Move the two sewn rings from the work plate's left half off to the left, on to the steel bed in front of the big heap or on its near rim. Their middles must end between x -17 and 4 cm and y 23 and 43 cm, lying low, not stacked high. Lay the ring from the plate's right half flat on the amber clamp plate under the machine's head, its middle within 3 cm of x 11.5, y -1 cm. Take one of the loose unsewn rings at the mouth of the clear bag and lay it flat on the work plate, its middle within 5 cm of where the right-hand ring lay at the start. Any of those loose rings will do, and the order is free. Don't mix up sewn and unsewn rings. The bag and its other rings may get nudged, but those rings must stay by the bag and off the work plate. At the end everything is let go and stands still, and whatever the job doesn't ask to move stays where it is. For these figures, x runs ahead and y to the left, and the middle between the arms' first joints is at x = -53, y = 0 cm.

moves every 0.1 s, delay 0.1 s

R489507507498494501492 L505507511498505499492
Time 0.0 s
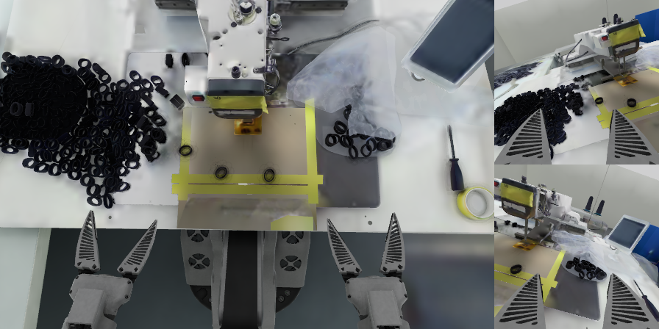C578 R558651251501536593595471511119e534616091 L431650250503538592595526486119e375588112

R477515513496488503492 L509514521495509498492
R473516518496486503484 L510517528495511499484
R473516519496486503489 L511517530495513499488e490517526
R478511516497489502495 L508512525496510499495e492514523
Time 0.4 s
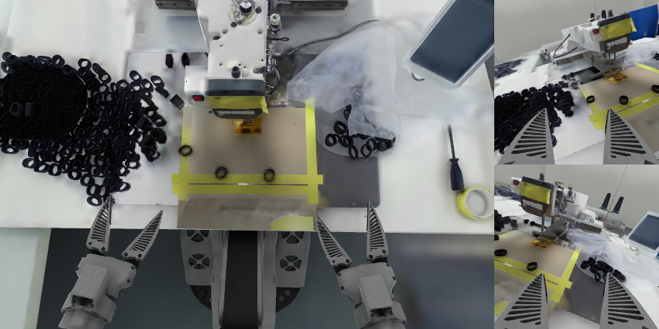C578 R548658257482542589593477530099e541626098 L437658259519546587592521469098e372591120

R479511516497489502489 L507511526496509499488
R475515517496487503489 L511515528495512499488
R480512516497489502495 L507512526496510500500
R480512517498488502490 L507511527496509499489
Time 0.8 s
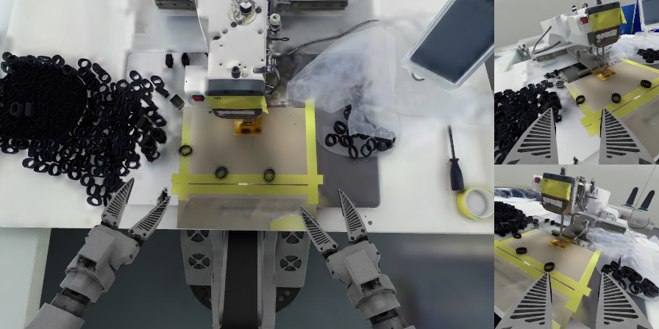C578 R537665263464546581586483548085e551639112 L441665270533552579587516453082e368593134

R476515518496486503489 L511515528495511498489
R481512516497489502494 L507511526497510499495
R481511517497489502489 L507509528497510500489
R475515517496487503489 L511514530495512499489
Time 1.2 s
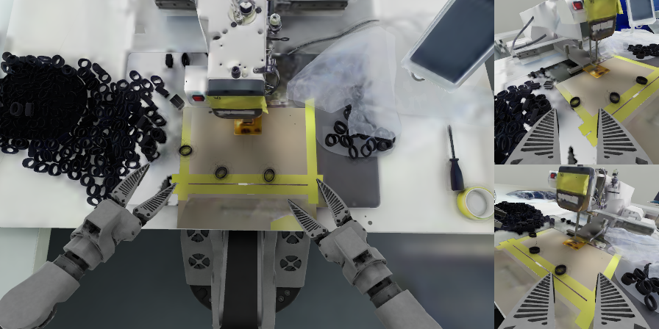C578 R529670267451548572578489561071e558645124 L445672277544556570580510441067e365592149

R480512516497489502495 L506507530498510499495
R483510515498490502490 L503500530499508500489e502504533
R482510513498490502489 L506503525498508499488e503514527
R484508512498492501494 L503496530500506499495
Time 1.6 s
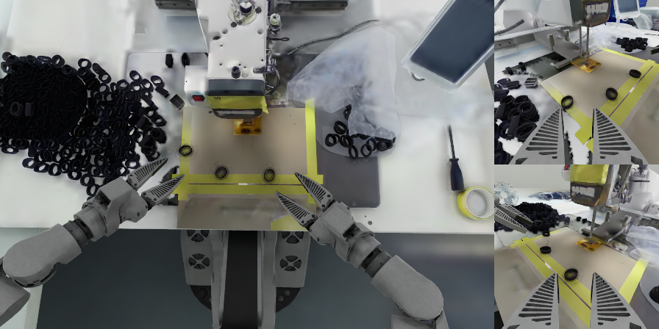C578 R521676272438549561568495573054e564649137 L449679283555560558571503429048e365592164

R487505510498493501500 L501493527501504499500
R491504508499495501500 L500493521501503500500e504518510
R493504507499496501494 L501497515500503500495e505520506
R492503505499496501494 L503501510499502499495
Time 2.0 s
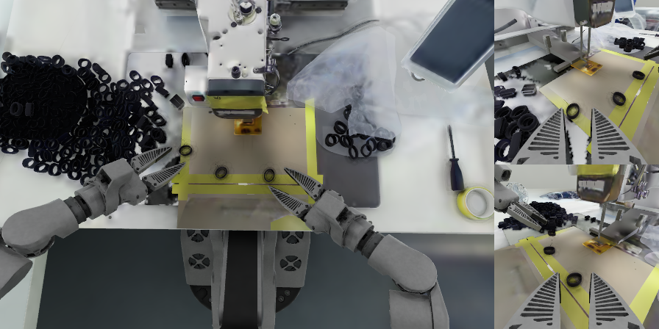C578 R516679276433550555562498578050e567650145 L450679291559561554566502425045e367597171

R494502505500497501500 L502500509500502499500
R495501503500497501500 L501500507
R495502502499497501500 L501500506500501500500
R495502503 L502500505499502500500
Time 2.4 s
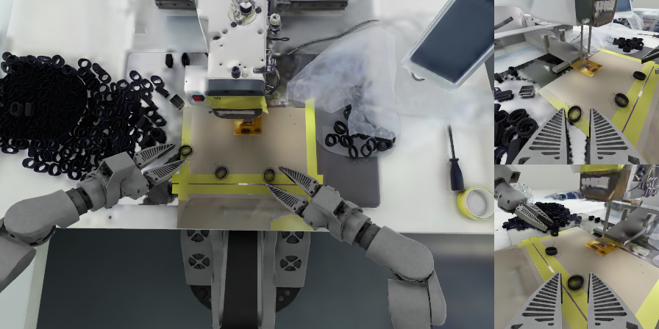C578 R514680277430550552560499580048e568651149 L451680293560561552564501423043e368601173

R495502503500498500500 L501501506e503510504
R495502503500497500500e510498508 L500500506500501499500e503510503
R497501502e509498506 L501500503
R502500502 L500500502
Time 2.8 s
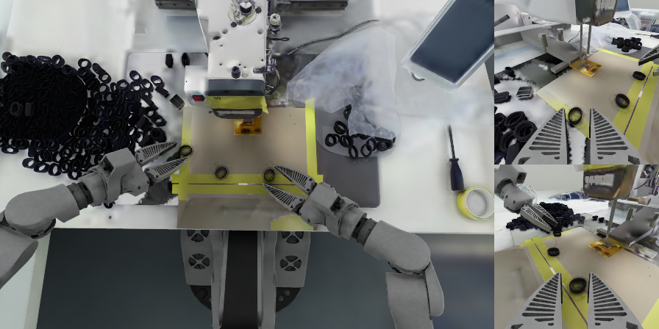C578 R513680277429550550557500582048e569650151 L451680294562561550563500423043e369603175

hold
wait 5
R498506502 L502506504
R496512504 L504511507
R495513505 L506510509
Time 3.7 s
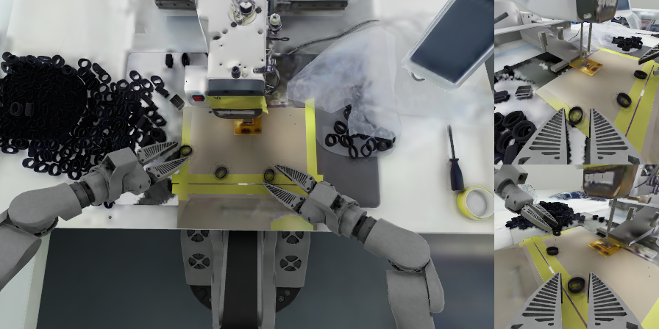C578 R512682278429549550557500582048e570650152 L452683295561561550563500423043e370604176

R497511505 L506507508
R498508504 L505505505
R498506503 L503503504
R499503502500501500460 L501501502500500500460
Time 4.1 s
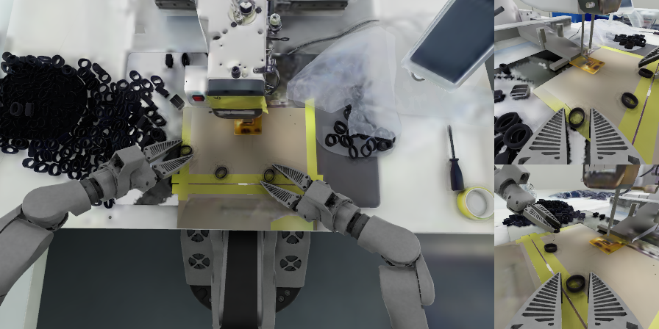C578 R511686279429549550557500582048e569651152 L454686297562561550563500423043e371607178

R500501501500501500460 L500499501500500500460
R500501500500500500471 L500500500500500500477
R500501500500500500473 L500500500500500500479
R500501500500500500474 L500500500500500500479
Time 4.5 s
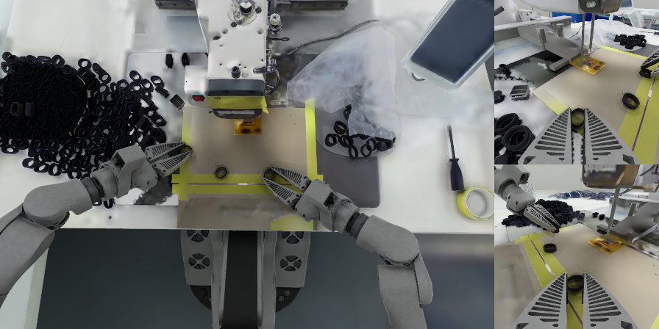C578 R511686280429549550557500582027e568651152 L454686297562560550563500423022e371607178

R500501500500500500474 L500500500500500500479
R500495500 L500492500
R500488500 L500483500
R501483500 L500478500
R501482501 L499479500
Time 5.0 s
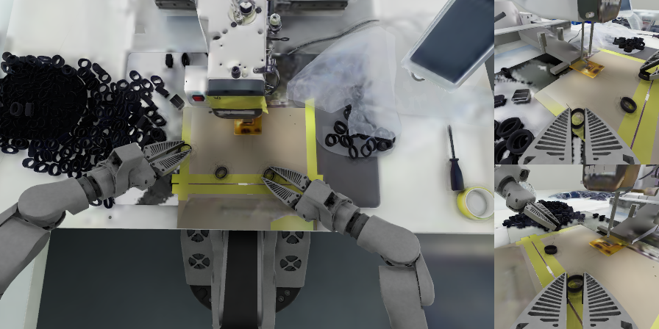C578 R511683279429549550557500582027e569651153 L455681297562560550563500422022e371606178

R500488500 L499488500
R500494501 L499496500
R501498500
hold
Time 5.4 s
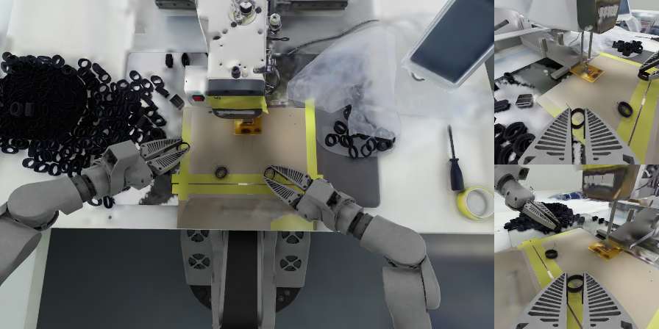C578 R511680280429549550557500582027e569651153 L454678297562560550563500422022e370604177

hold
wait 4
R495500512500506500490 L492500493500494500490
R490500523500511500490 L484500487500489500490
R485499530500514500490 L482510474498487501490
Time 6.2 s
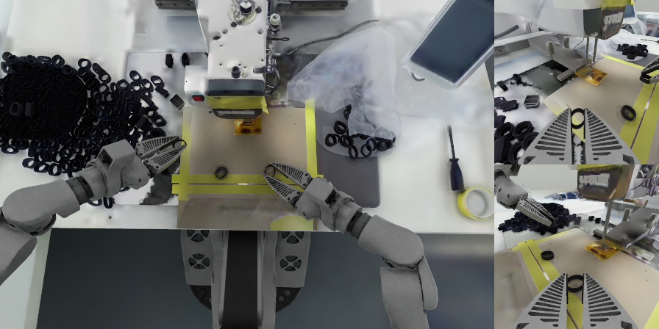C578 R509680285435550557566499575027e564652154 L449674297556559559572502430022e368603171

R485498534500516500490 L480512470497486501490
R489497523500511501490 L489513475497491500490
R489496524500511501490 L490514476497491499490
R487499531500514500490 L482506478499487499490
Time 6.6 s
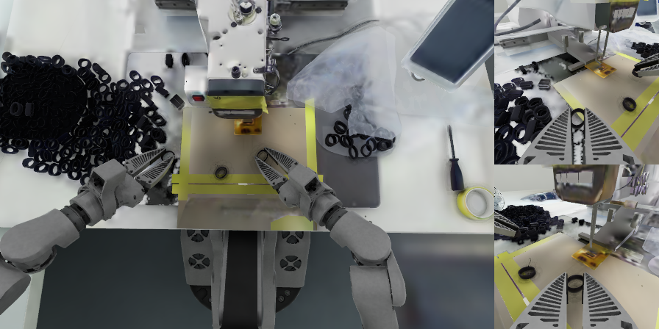C578 R506681295445550567577499564027e554653156 L443676290546560565581502441022e367602160

R488497523501510501490 L489508480498491499490
R489498523500511501490 L490511478497490499490
R488501528500513500490 L483504481499487500490
R487498522500510501490 L489506481499491499490
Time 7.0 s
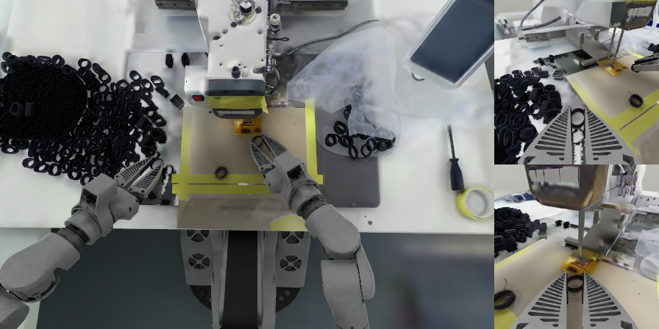C578 R502680306457550576587499549027e542653159 L435677284534560572590501456022e368605149

R490500518500508501490 L492511485499493499490
R492502518500508500490 L491512490500493500490
R491502516500507500490 L492510492500494500490
R492500512500504500490 L495507494500496499490
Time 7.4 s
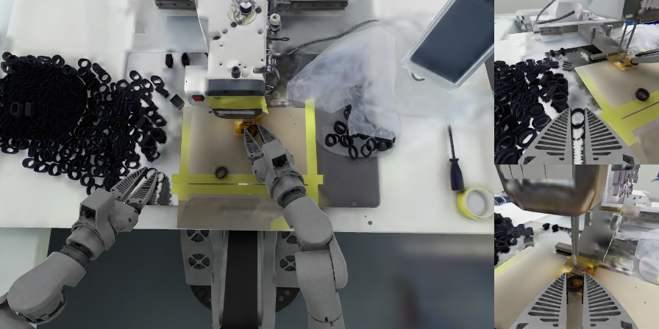C578 R499681312466550580592500539027e532651162 L432681279528561574594501465022e370608142

R494501509500503500490 L498506496
R496503508 L499507498
R495503507501502500490 L499508499500499500490
R496502507 L498507499
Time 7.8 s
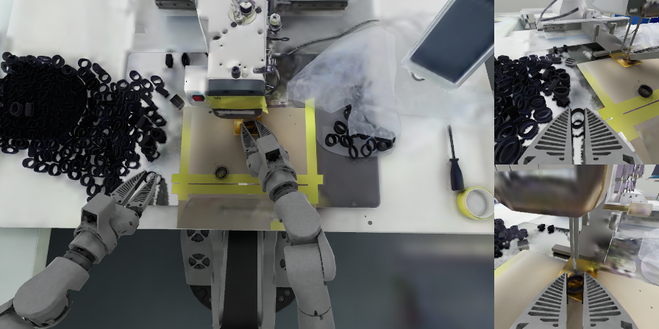C578 R498683315469550581593500536027e529650164 L431683277527561575594500466022e371609140

R495502505e501500504 L498505500
R497501504e503501504 L498504500
R498501504500501500490 L499504499500499500490
R497502504 L499505499
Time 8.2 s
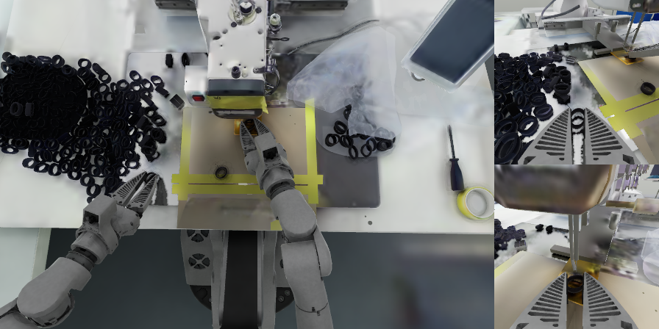C578 R497684317470550581594500535027e528649165 L430685277526561575594500467022e371610140

R496502504 L500505500
R497501502 L499503500
R498501501
R498501500e504501501
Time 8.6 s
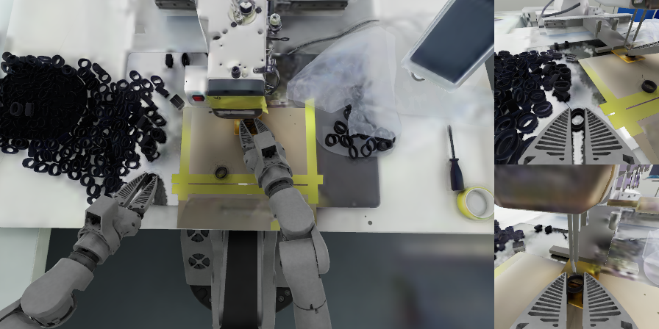C578 R497684318470549582594500534027e528649165 L431686277525561575595500467022e372610140

hold
hold
hold
hold
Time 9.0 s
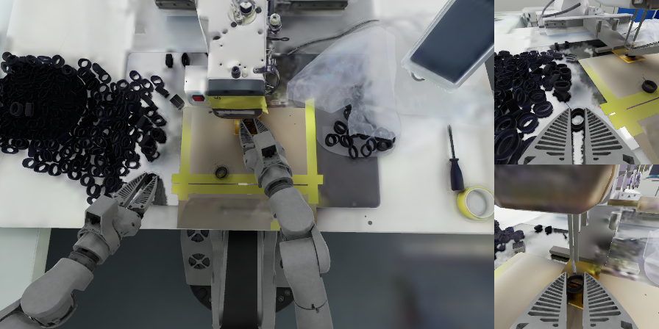C578 R497684318470549582594500534027e529650166 L430686277525561575595501468022e372610139

hold
hold
R500501500500500500517 L500500500500500500517
R500501500500500500517 L500500500500500500517
R500501500500500500516 L501500500500500500515
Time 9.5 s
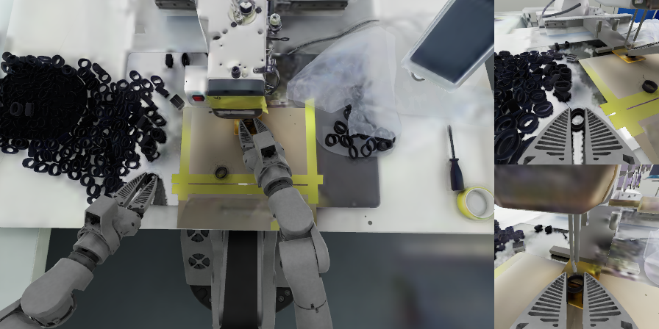C578 R496684318470550581594500535038e529649166 L430686277525561575595501468035e372610139

R501500500500501500505
hold
hold
hold
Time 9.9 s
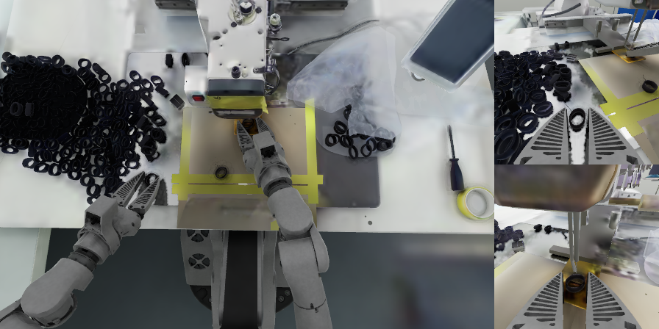C578 R497684318471550582594500534042e529650165 L430686277525561575595500468037e372610139

R503489492 L499493498
R506479484 L499487496
R517481480 L505484494500501499500
R527488480499502499500 L511484493499502499500
R530492484498503499500 L512485494499503500500
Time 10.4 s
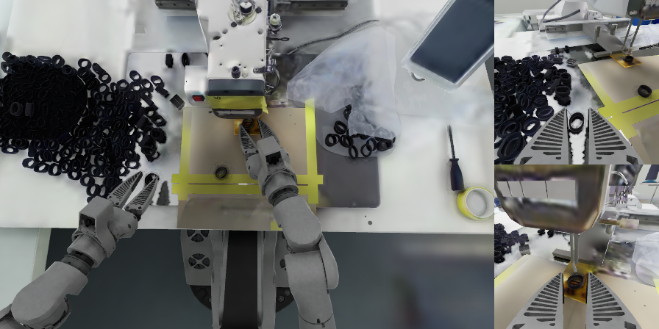C578 R502677311471550582594500533042e531650161 L432680276527561575594500467037e371609138

R531497487498503499500 L517492498500504500500
R536500489499504499500 L523497501500506500500
R536502489499504499500 L525498503500506500500
R535503488498504499500 L526498504500506500500
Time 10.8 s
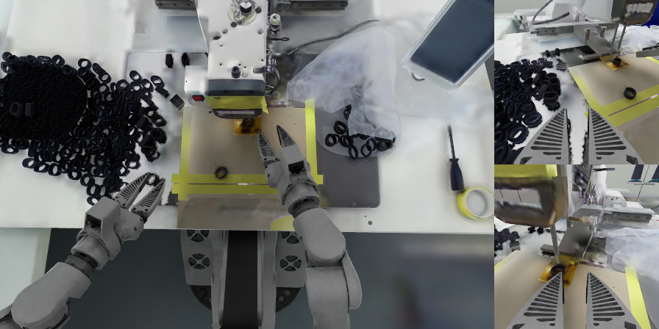C578 R515676306476551582596500528042e534651158 L440678275532561573592500460037e371608142

R536503488498504500500 L526498504500506500500
R535502489498504500500 L524497505501506501500
R534502489498504499500 L523498505501506501500
R535501489498504500500 L523498505500506500500
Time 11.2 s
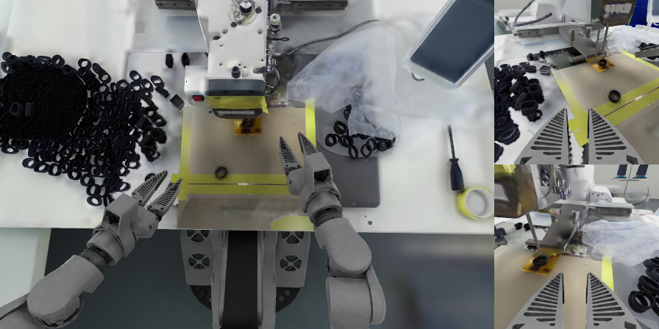C578 R531676301481554582598500522042e538652155 L452678276538561569588500452037e370610149

R534502489498504500500 L521498505500505500500
R534502489498504499500 L523498505501505500500
R535502488498503499500 L524498505501506501500
R534501489498503500500 L522497507501505501500
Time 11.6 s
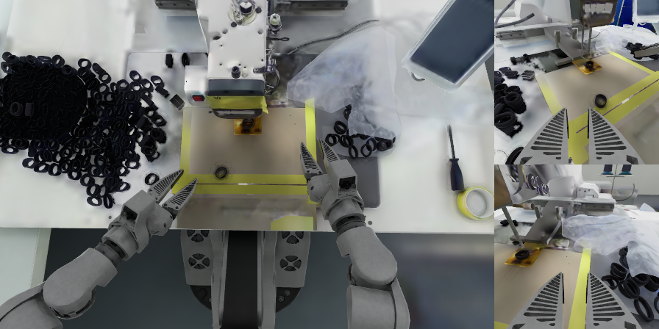C578 R545677297486556581599500517042e541653153 L462679277544561566583499445037e371611157

R534502489498504500500e503500496 L521497507501505501505
R535501489499504500500e502500496 L521499507501505500505
R534501489499504500500 L521499507500505500500
R520501494 L511498505500503500500
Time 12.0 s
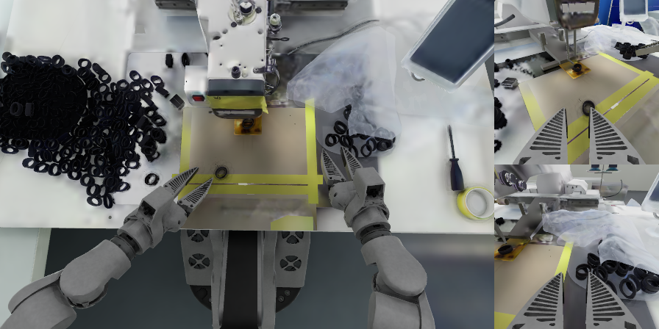C578 R557677293490558581599501512042e544653152 L471679278548561563580500440041e372613163

R516503495499502499500 L508498505501502500500
R520504493 L509503502500502500500
R520504493499502500500 L510502503500502500500
R516503495e499500500 L507501503500502500500
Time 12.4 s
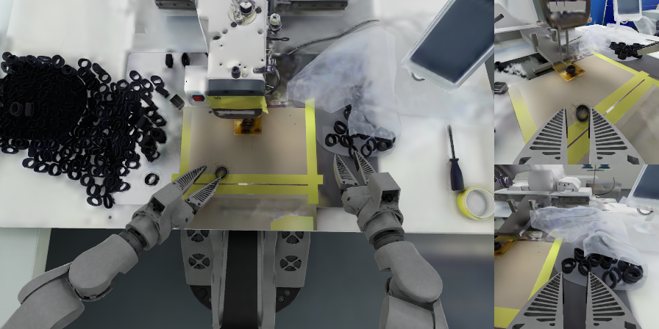C578 R564678291492559581600500510042e545653151 L474680279550561562578500437041e373615167

R513503496499502500500 L505501502
R511503497 L504501501500501500500
R509503498 L503502501
R508503498 L502502501500501500500
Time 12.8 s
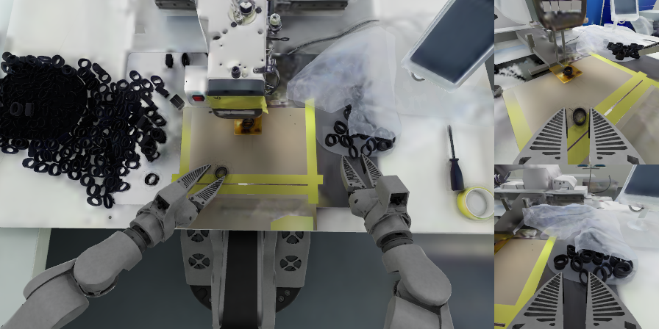C578 R568679290493559580600500508042e545653151 L476680279551561561577500436041e373616168

R507503498 L502502500
R507503498 L503501500
R507503498499501500500 L503500501500501500500
R506503498e495500501 L502500502
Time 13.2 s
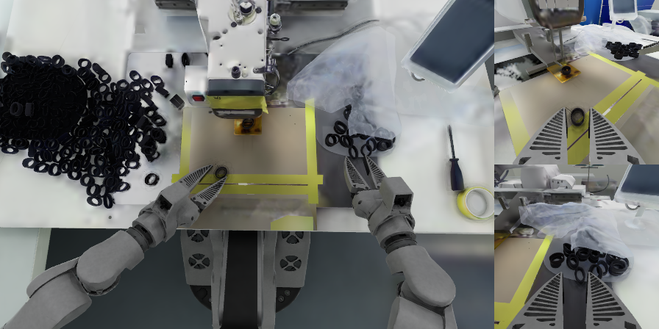C578 R570680289493560580600500508042e545653151 L478681279552561561576500435041e374616169

R506502499e494500501
R503499501
R503498502 L500502500
R503498502 L500502499
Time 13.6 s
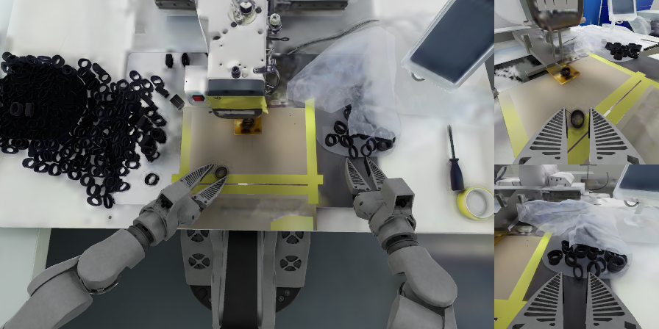C578 R570681289494560580600501508042e544653151 L478681280552561560576500435041e374616170

R503499501
R503500501
R502499501
hold
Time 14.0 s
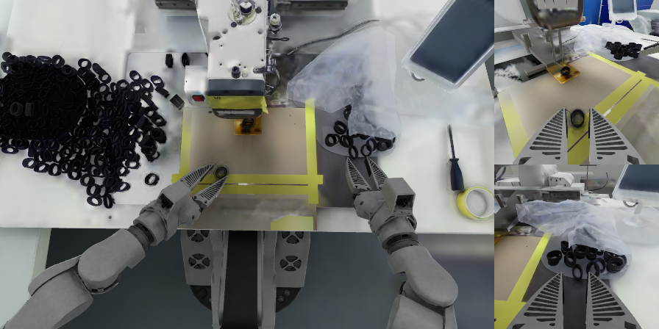C578 R571681289494560580600500507042e544653151 L478681280552561560576500435041e374616170

hold
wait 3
R500505503500500500491 L501504502
R500510507500500500491 L503508503
R501512510500501500487 L504508505
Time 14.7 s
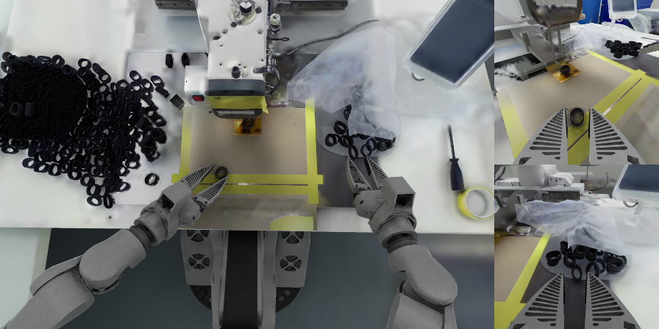C578 R571683290494560580600500507031e544653153 L478684280551561560576500435041e375617170

R500510511500500500493 L504506506
R497507511 L503504506
R497504512e493500509 L502503505
R497502510e493499508 L502502504
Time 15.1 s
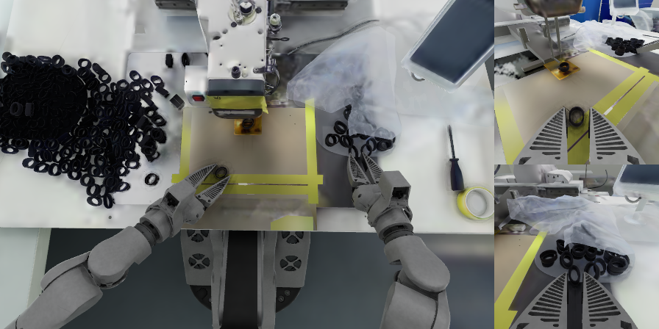C578 R572686294495560579600500507025e543653155 L479686281552561560576500435041e376619171

R495500507 L502501503
R496500503501500500475 L501500502501500500460
R496500502500500500475 L501499502501500500460
R497502500500500500484 L501499501500500500476
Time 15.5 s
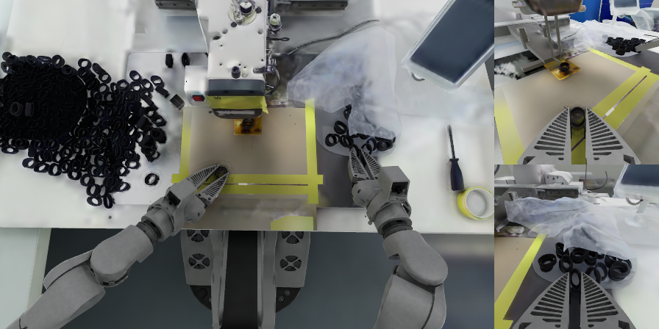C578 R572685296495560580600500506016e541653157 L480686281551561560576500435023e376619172

R498502500500500500485 L500499501500500500478
R498502499500499500485 L500500500500500500478
R498502499 L501500500500500499478
R498493496 L501491500
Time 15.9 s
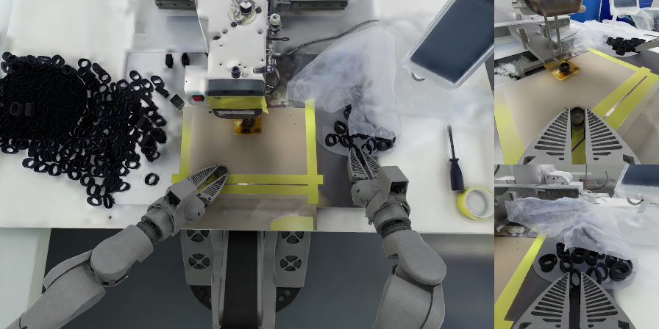C578 R571685296495560580600500507016e542653157 L480685281552561560576500435023e376619172

R499484493 L500484500
R499479492 L499479501
R500479493 L499478501
R500487496 L499487500
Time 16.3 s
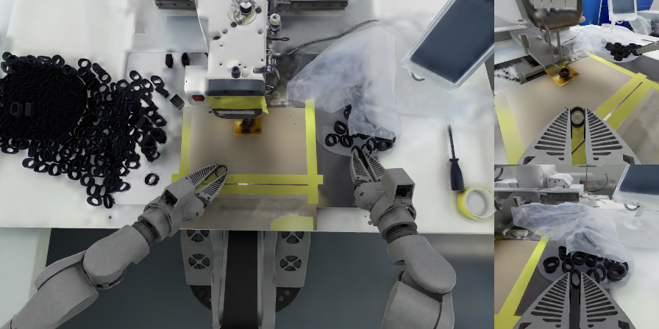C578 R571679293494560580600500507016e544653157 L480678281552560560576499435023e375618172

R500493500 L499495500
R499497501
R499497501
R500498501
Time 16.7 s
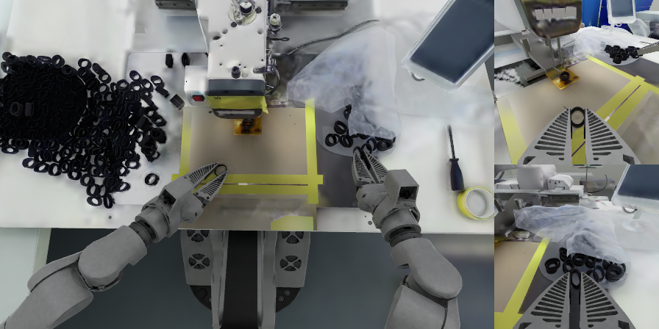C578 R571678293494560580600500507016e545653157 L480678281552560560576500435023e375618172

R500498501
R500498501
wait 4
R485500496500497500490 L488500496500496500490
R470500493500494500490 L475500492500493500490
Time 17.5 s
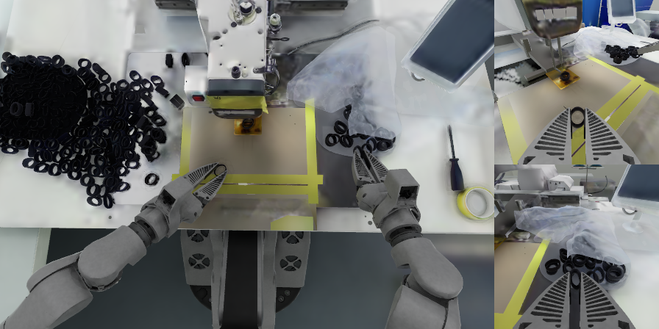C578 R567677292492559580599500510016e545653156 L476677282549560563578501438023e374617169

R478502493499496500490 L484504490499495500490
R479503493499495500490 L483506488499495500490
R471503491500493500490 L475501489500492500490
R465502489500492500490e492498487 L471504485499491500490
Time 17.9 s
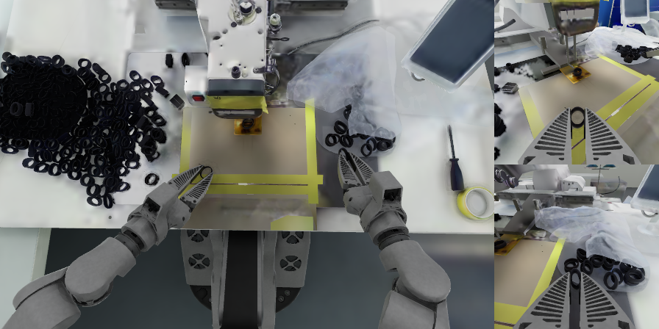C578 R558677290486560579599500517016e544653153 L467676279543560567584501445023e373615162

R477502493499495500490e491499492 L485505488498495499490
R477502494500496500490 L485505488499495499490
R469501492500494500490 L475500490500492499490
R465502490500493500490 L470503486499491499490
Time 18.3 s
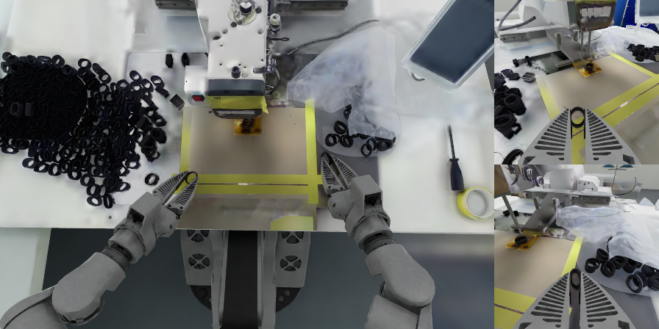C578 R544677287478560577596500527016e542652149 L456677275535560571589501455023e372613151

R481502493500496500490 L484504489499494499490
R481502493500495500490 L484505489499494499490
R471502492499493500490 L476501490500492500490
R464502490499492500490e493498494 L470502488500491500490
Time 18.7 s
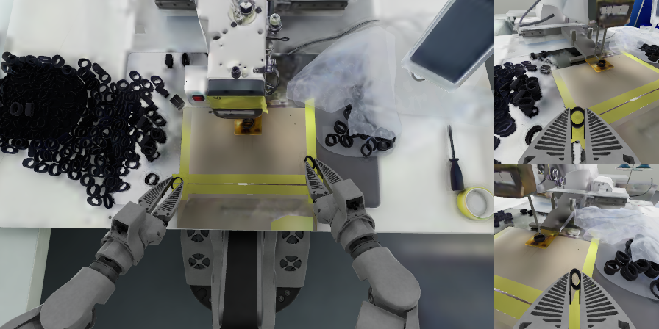C578 R534677285473560575594500534016e541652147 L448677272529561574593501463023e372612143

R480501494500496500490e490498495 L484502491500495499490
R477500495500496501490 L484503492499494499490
R470502492500494500490 L476500492500492500490
R472502492500494500490 L477502490500493500490
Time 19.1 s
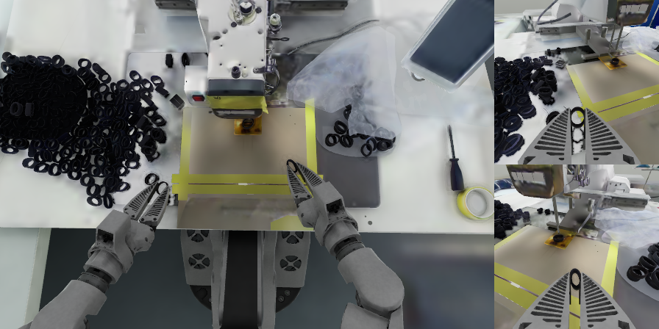C578 R523677282467560573591500541016e539652145 L439677269522561576596501472023e373611135

R478506493500495500490 L482508491500494499490
R481509494500495499490e489497493 L485510494500495499490
R483512494499496500490e487497493 L487511496500496500490
R487508496 L492508497
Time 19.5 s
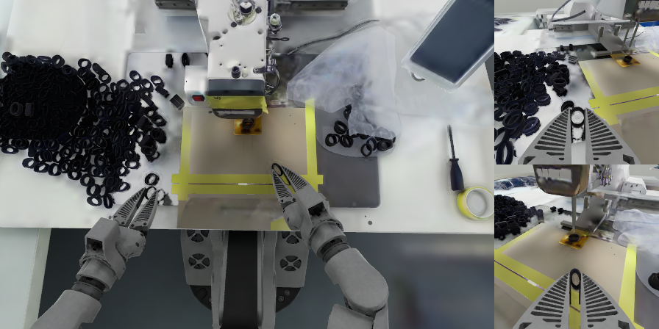C578 R515679281462560571588499547016e537651143 L432680266517561578598501479023e375610129

R493510497499499500490 L496508498500498499490
R495511497 L497508499
R496512497500499500490 L498508500
R496510498 L498507500
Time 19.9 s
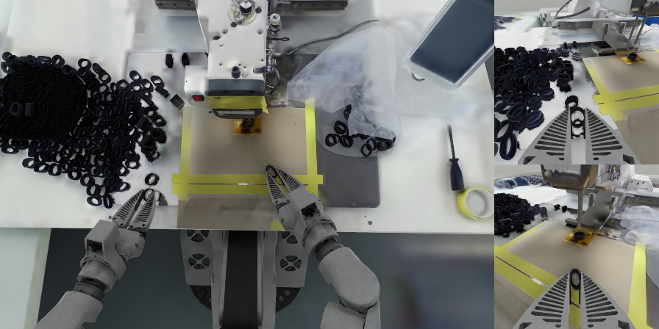C578 R512682280461559570587499549016e535650142 L431683265516561578598500480023e375610127

R499509498 L498505500
R499507498e492498498 L499504500
R499507498499499500490e493498499 L499504499500499500490
R499508498 L499505500
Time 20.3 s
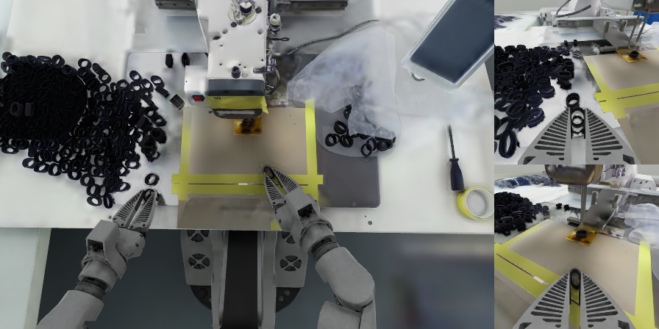C578 R511684279460560570587500550016e534650140 L430685265515561578598500481023e376610127

R501508500 L499505500
R501505500 L498502501
R501504499
R500503499
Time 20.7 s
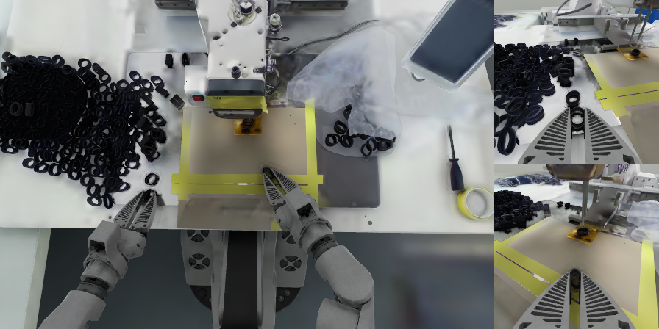C578 R511685280460560569587499550016e533649140 L430686265515561578598500481023e376611127

R500503499
R501503499
R500503498
R501502499
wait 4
R500500500500500500517 L501500500500500500517
R500500500500500500517 L501500500500500500517
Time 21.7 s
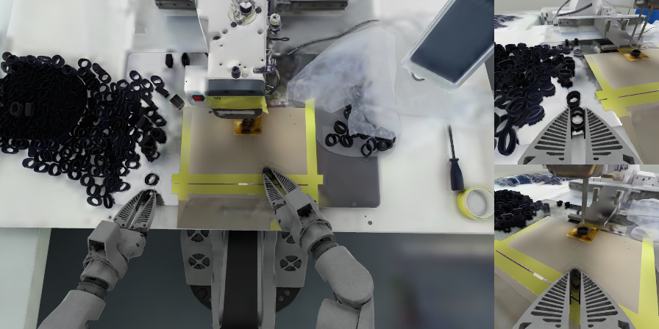C578 R512686279460560569587500550022e533649140 L430686265515561578598500481029e376611127

R500500500500500500515 L500500500500500500515
hold
hold
hold
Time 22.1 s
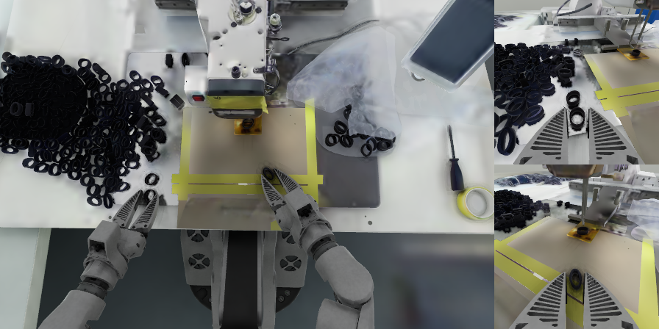C578 R512685279460560569587500550030e534650140 L430685265515560578598500481037e376610126

hold
R502490497 L499490497
R503479493 L499480493
R507466488 L500470483
R510458485 L499464477
R509463486 L501471476
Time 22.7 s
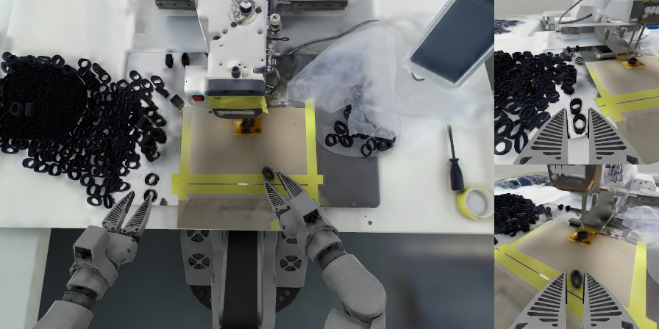C578 R514675274460560569587500550030e537650141 L428673261514560579598501481037e376606121

R507470488e512503505 L501480479
R504483494e504501503 L502491487
R499492499 L503500493
R499497501 L502502497
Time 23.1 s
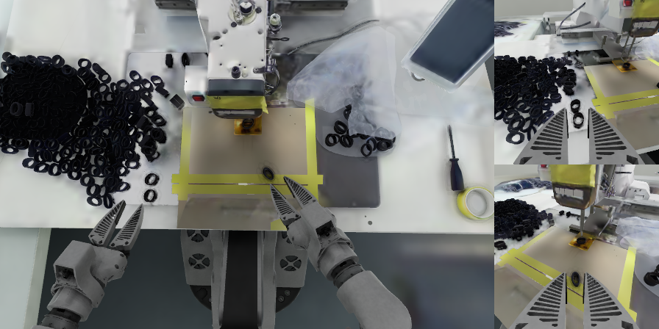C578 R516668271460560569587500550030e541651142 L428667256514560578598500482037e378602115

R499498501 L502501498
R500498500
R500498500
hold
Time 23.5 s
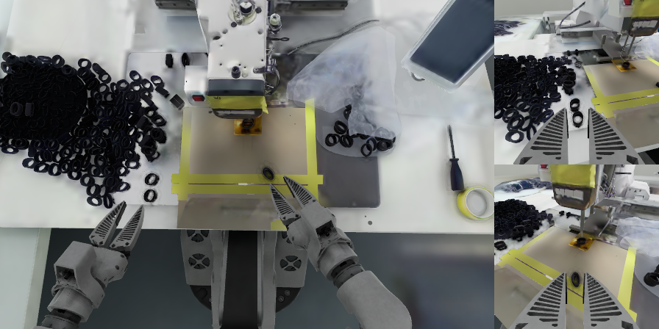C578 R516668271460560569587500550030e541651142 L428668256515560578598500481037e378601115

hold
hold
hold
hold
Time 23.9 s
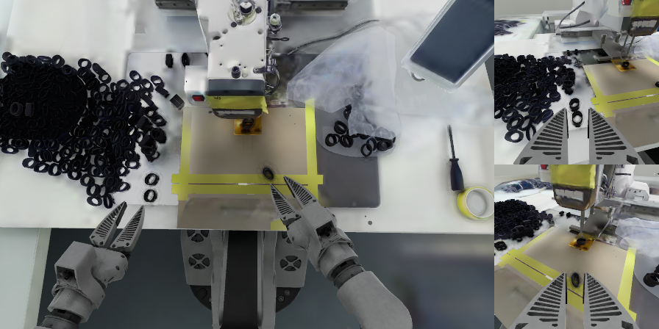C578 R516668271460560569587500550030e541651142 L428668256515561578598500481037e378601115

hold
hold
hold
hold
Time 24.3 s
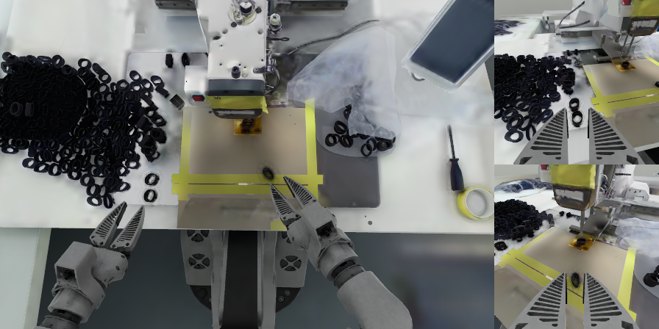C578 R516667271460560569587500550030e541651142 L428668256515561578598500481037e378601115

done
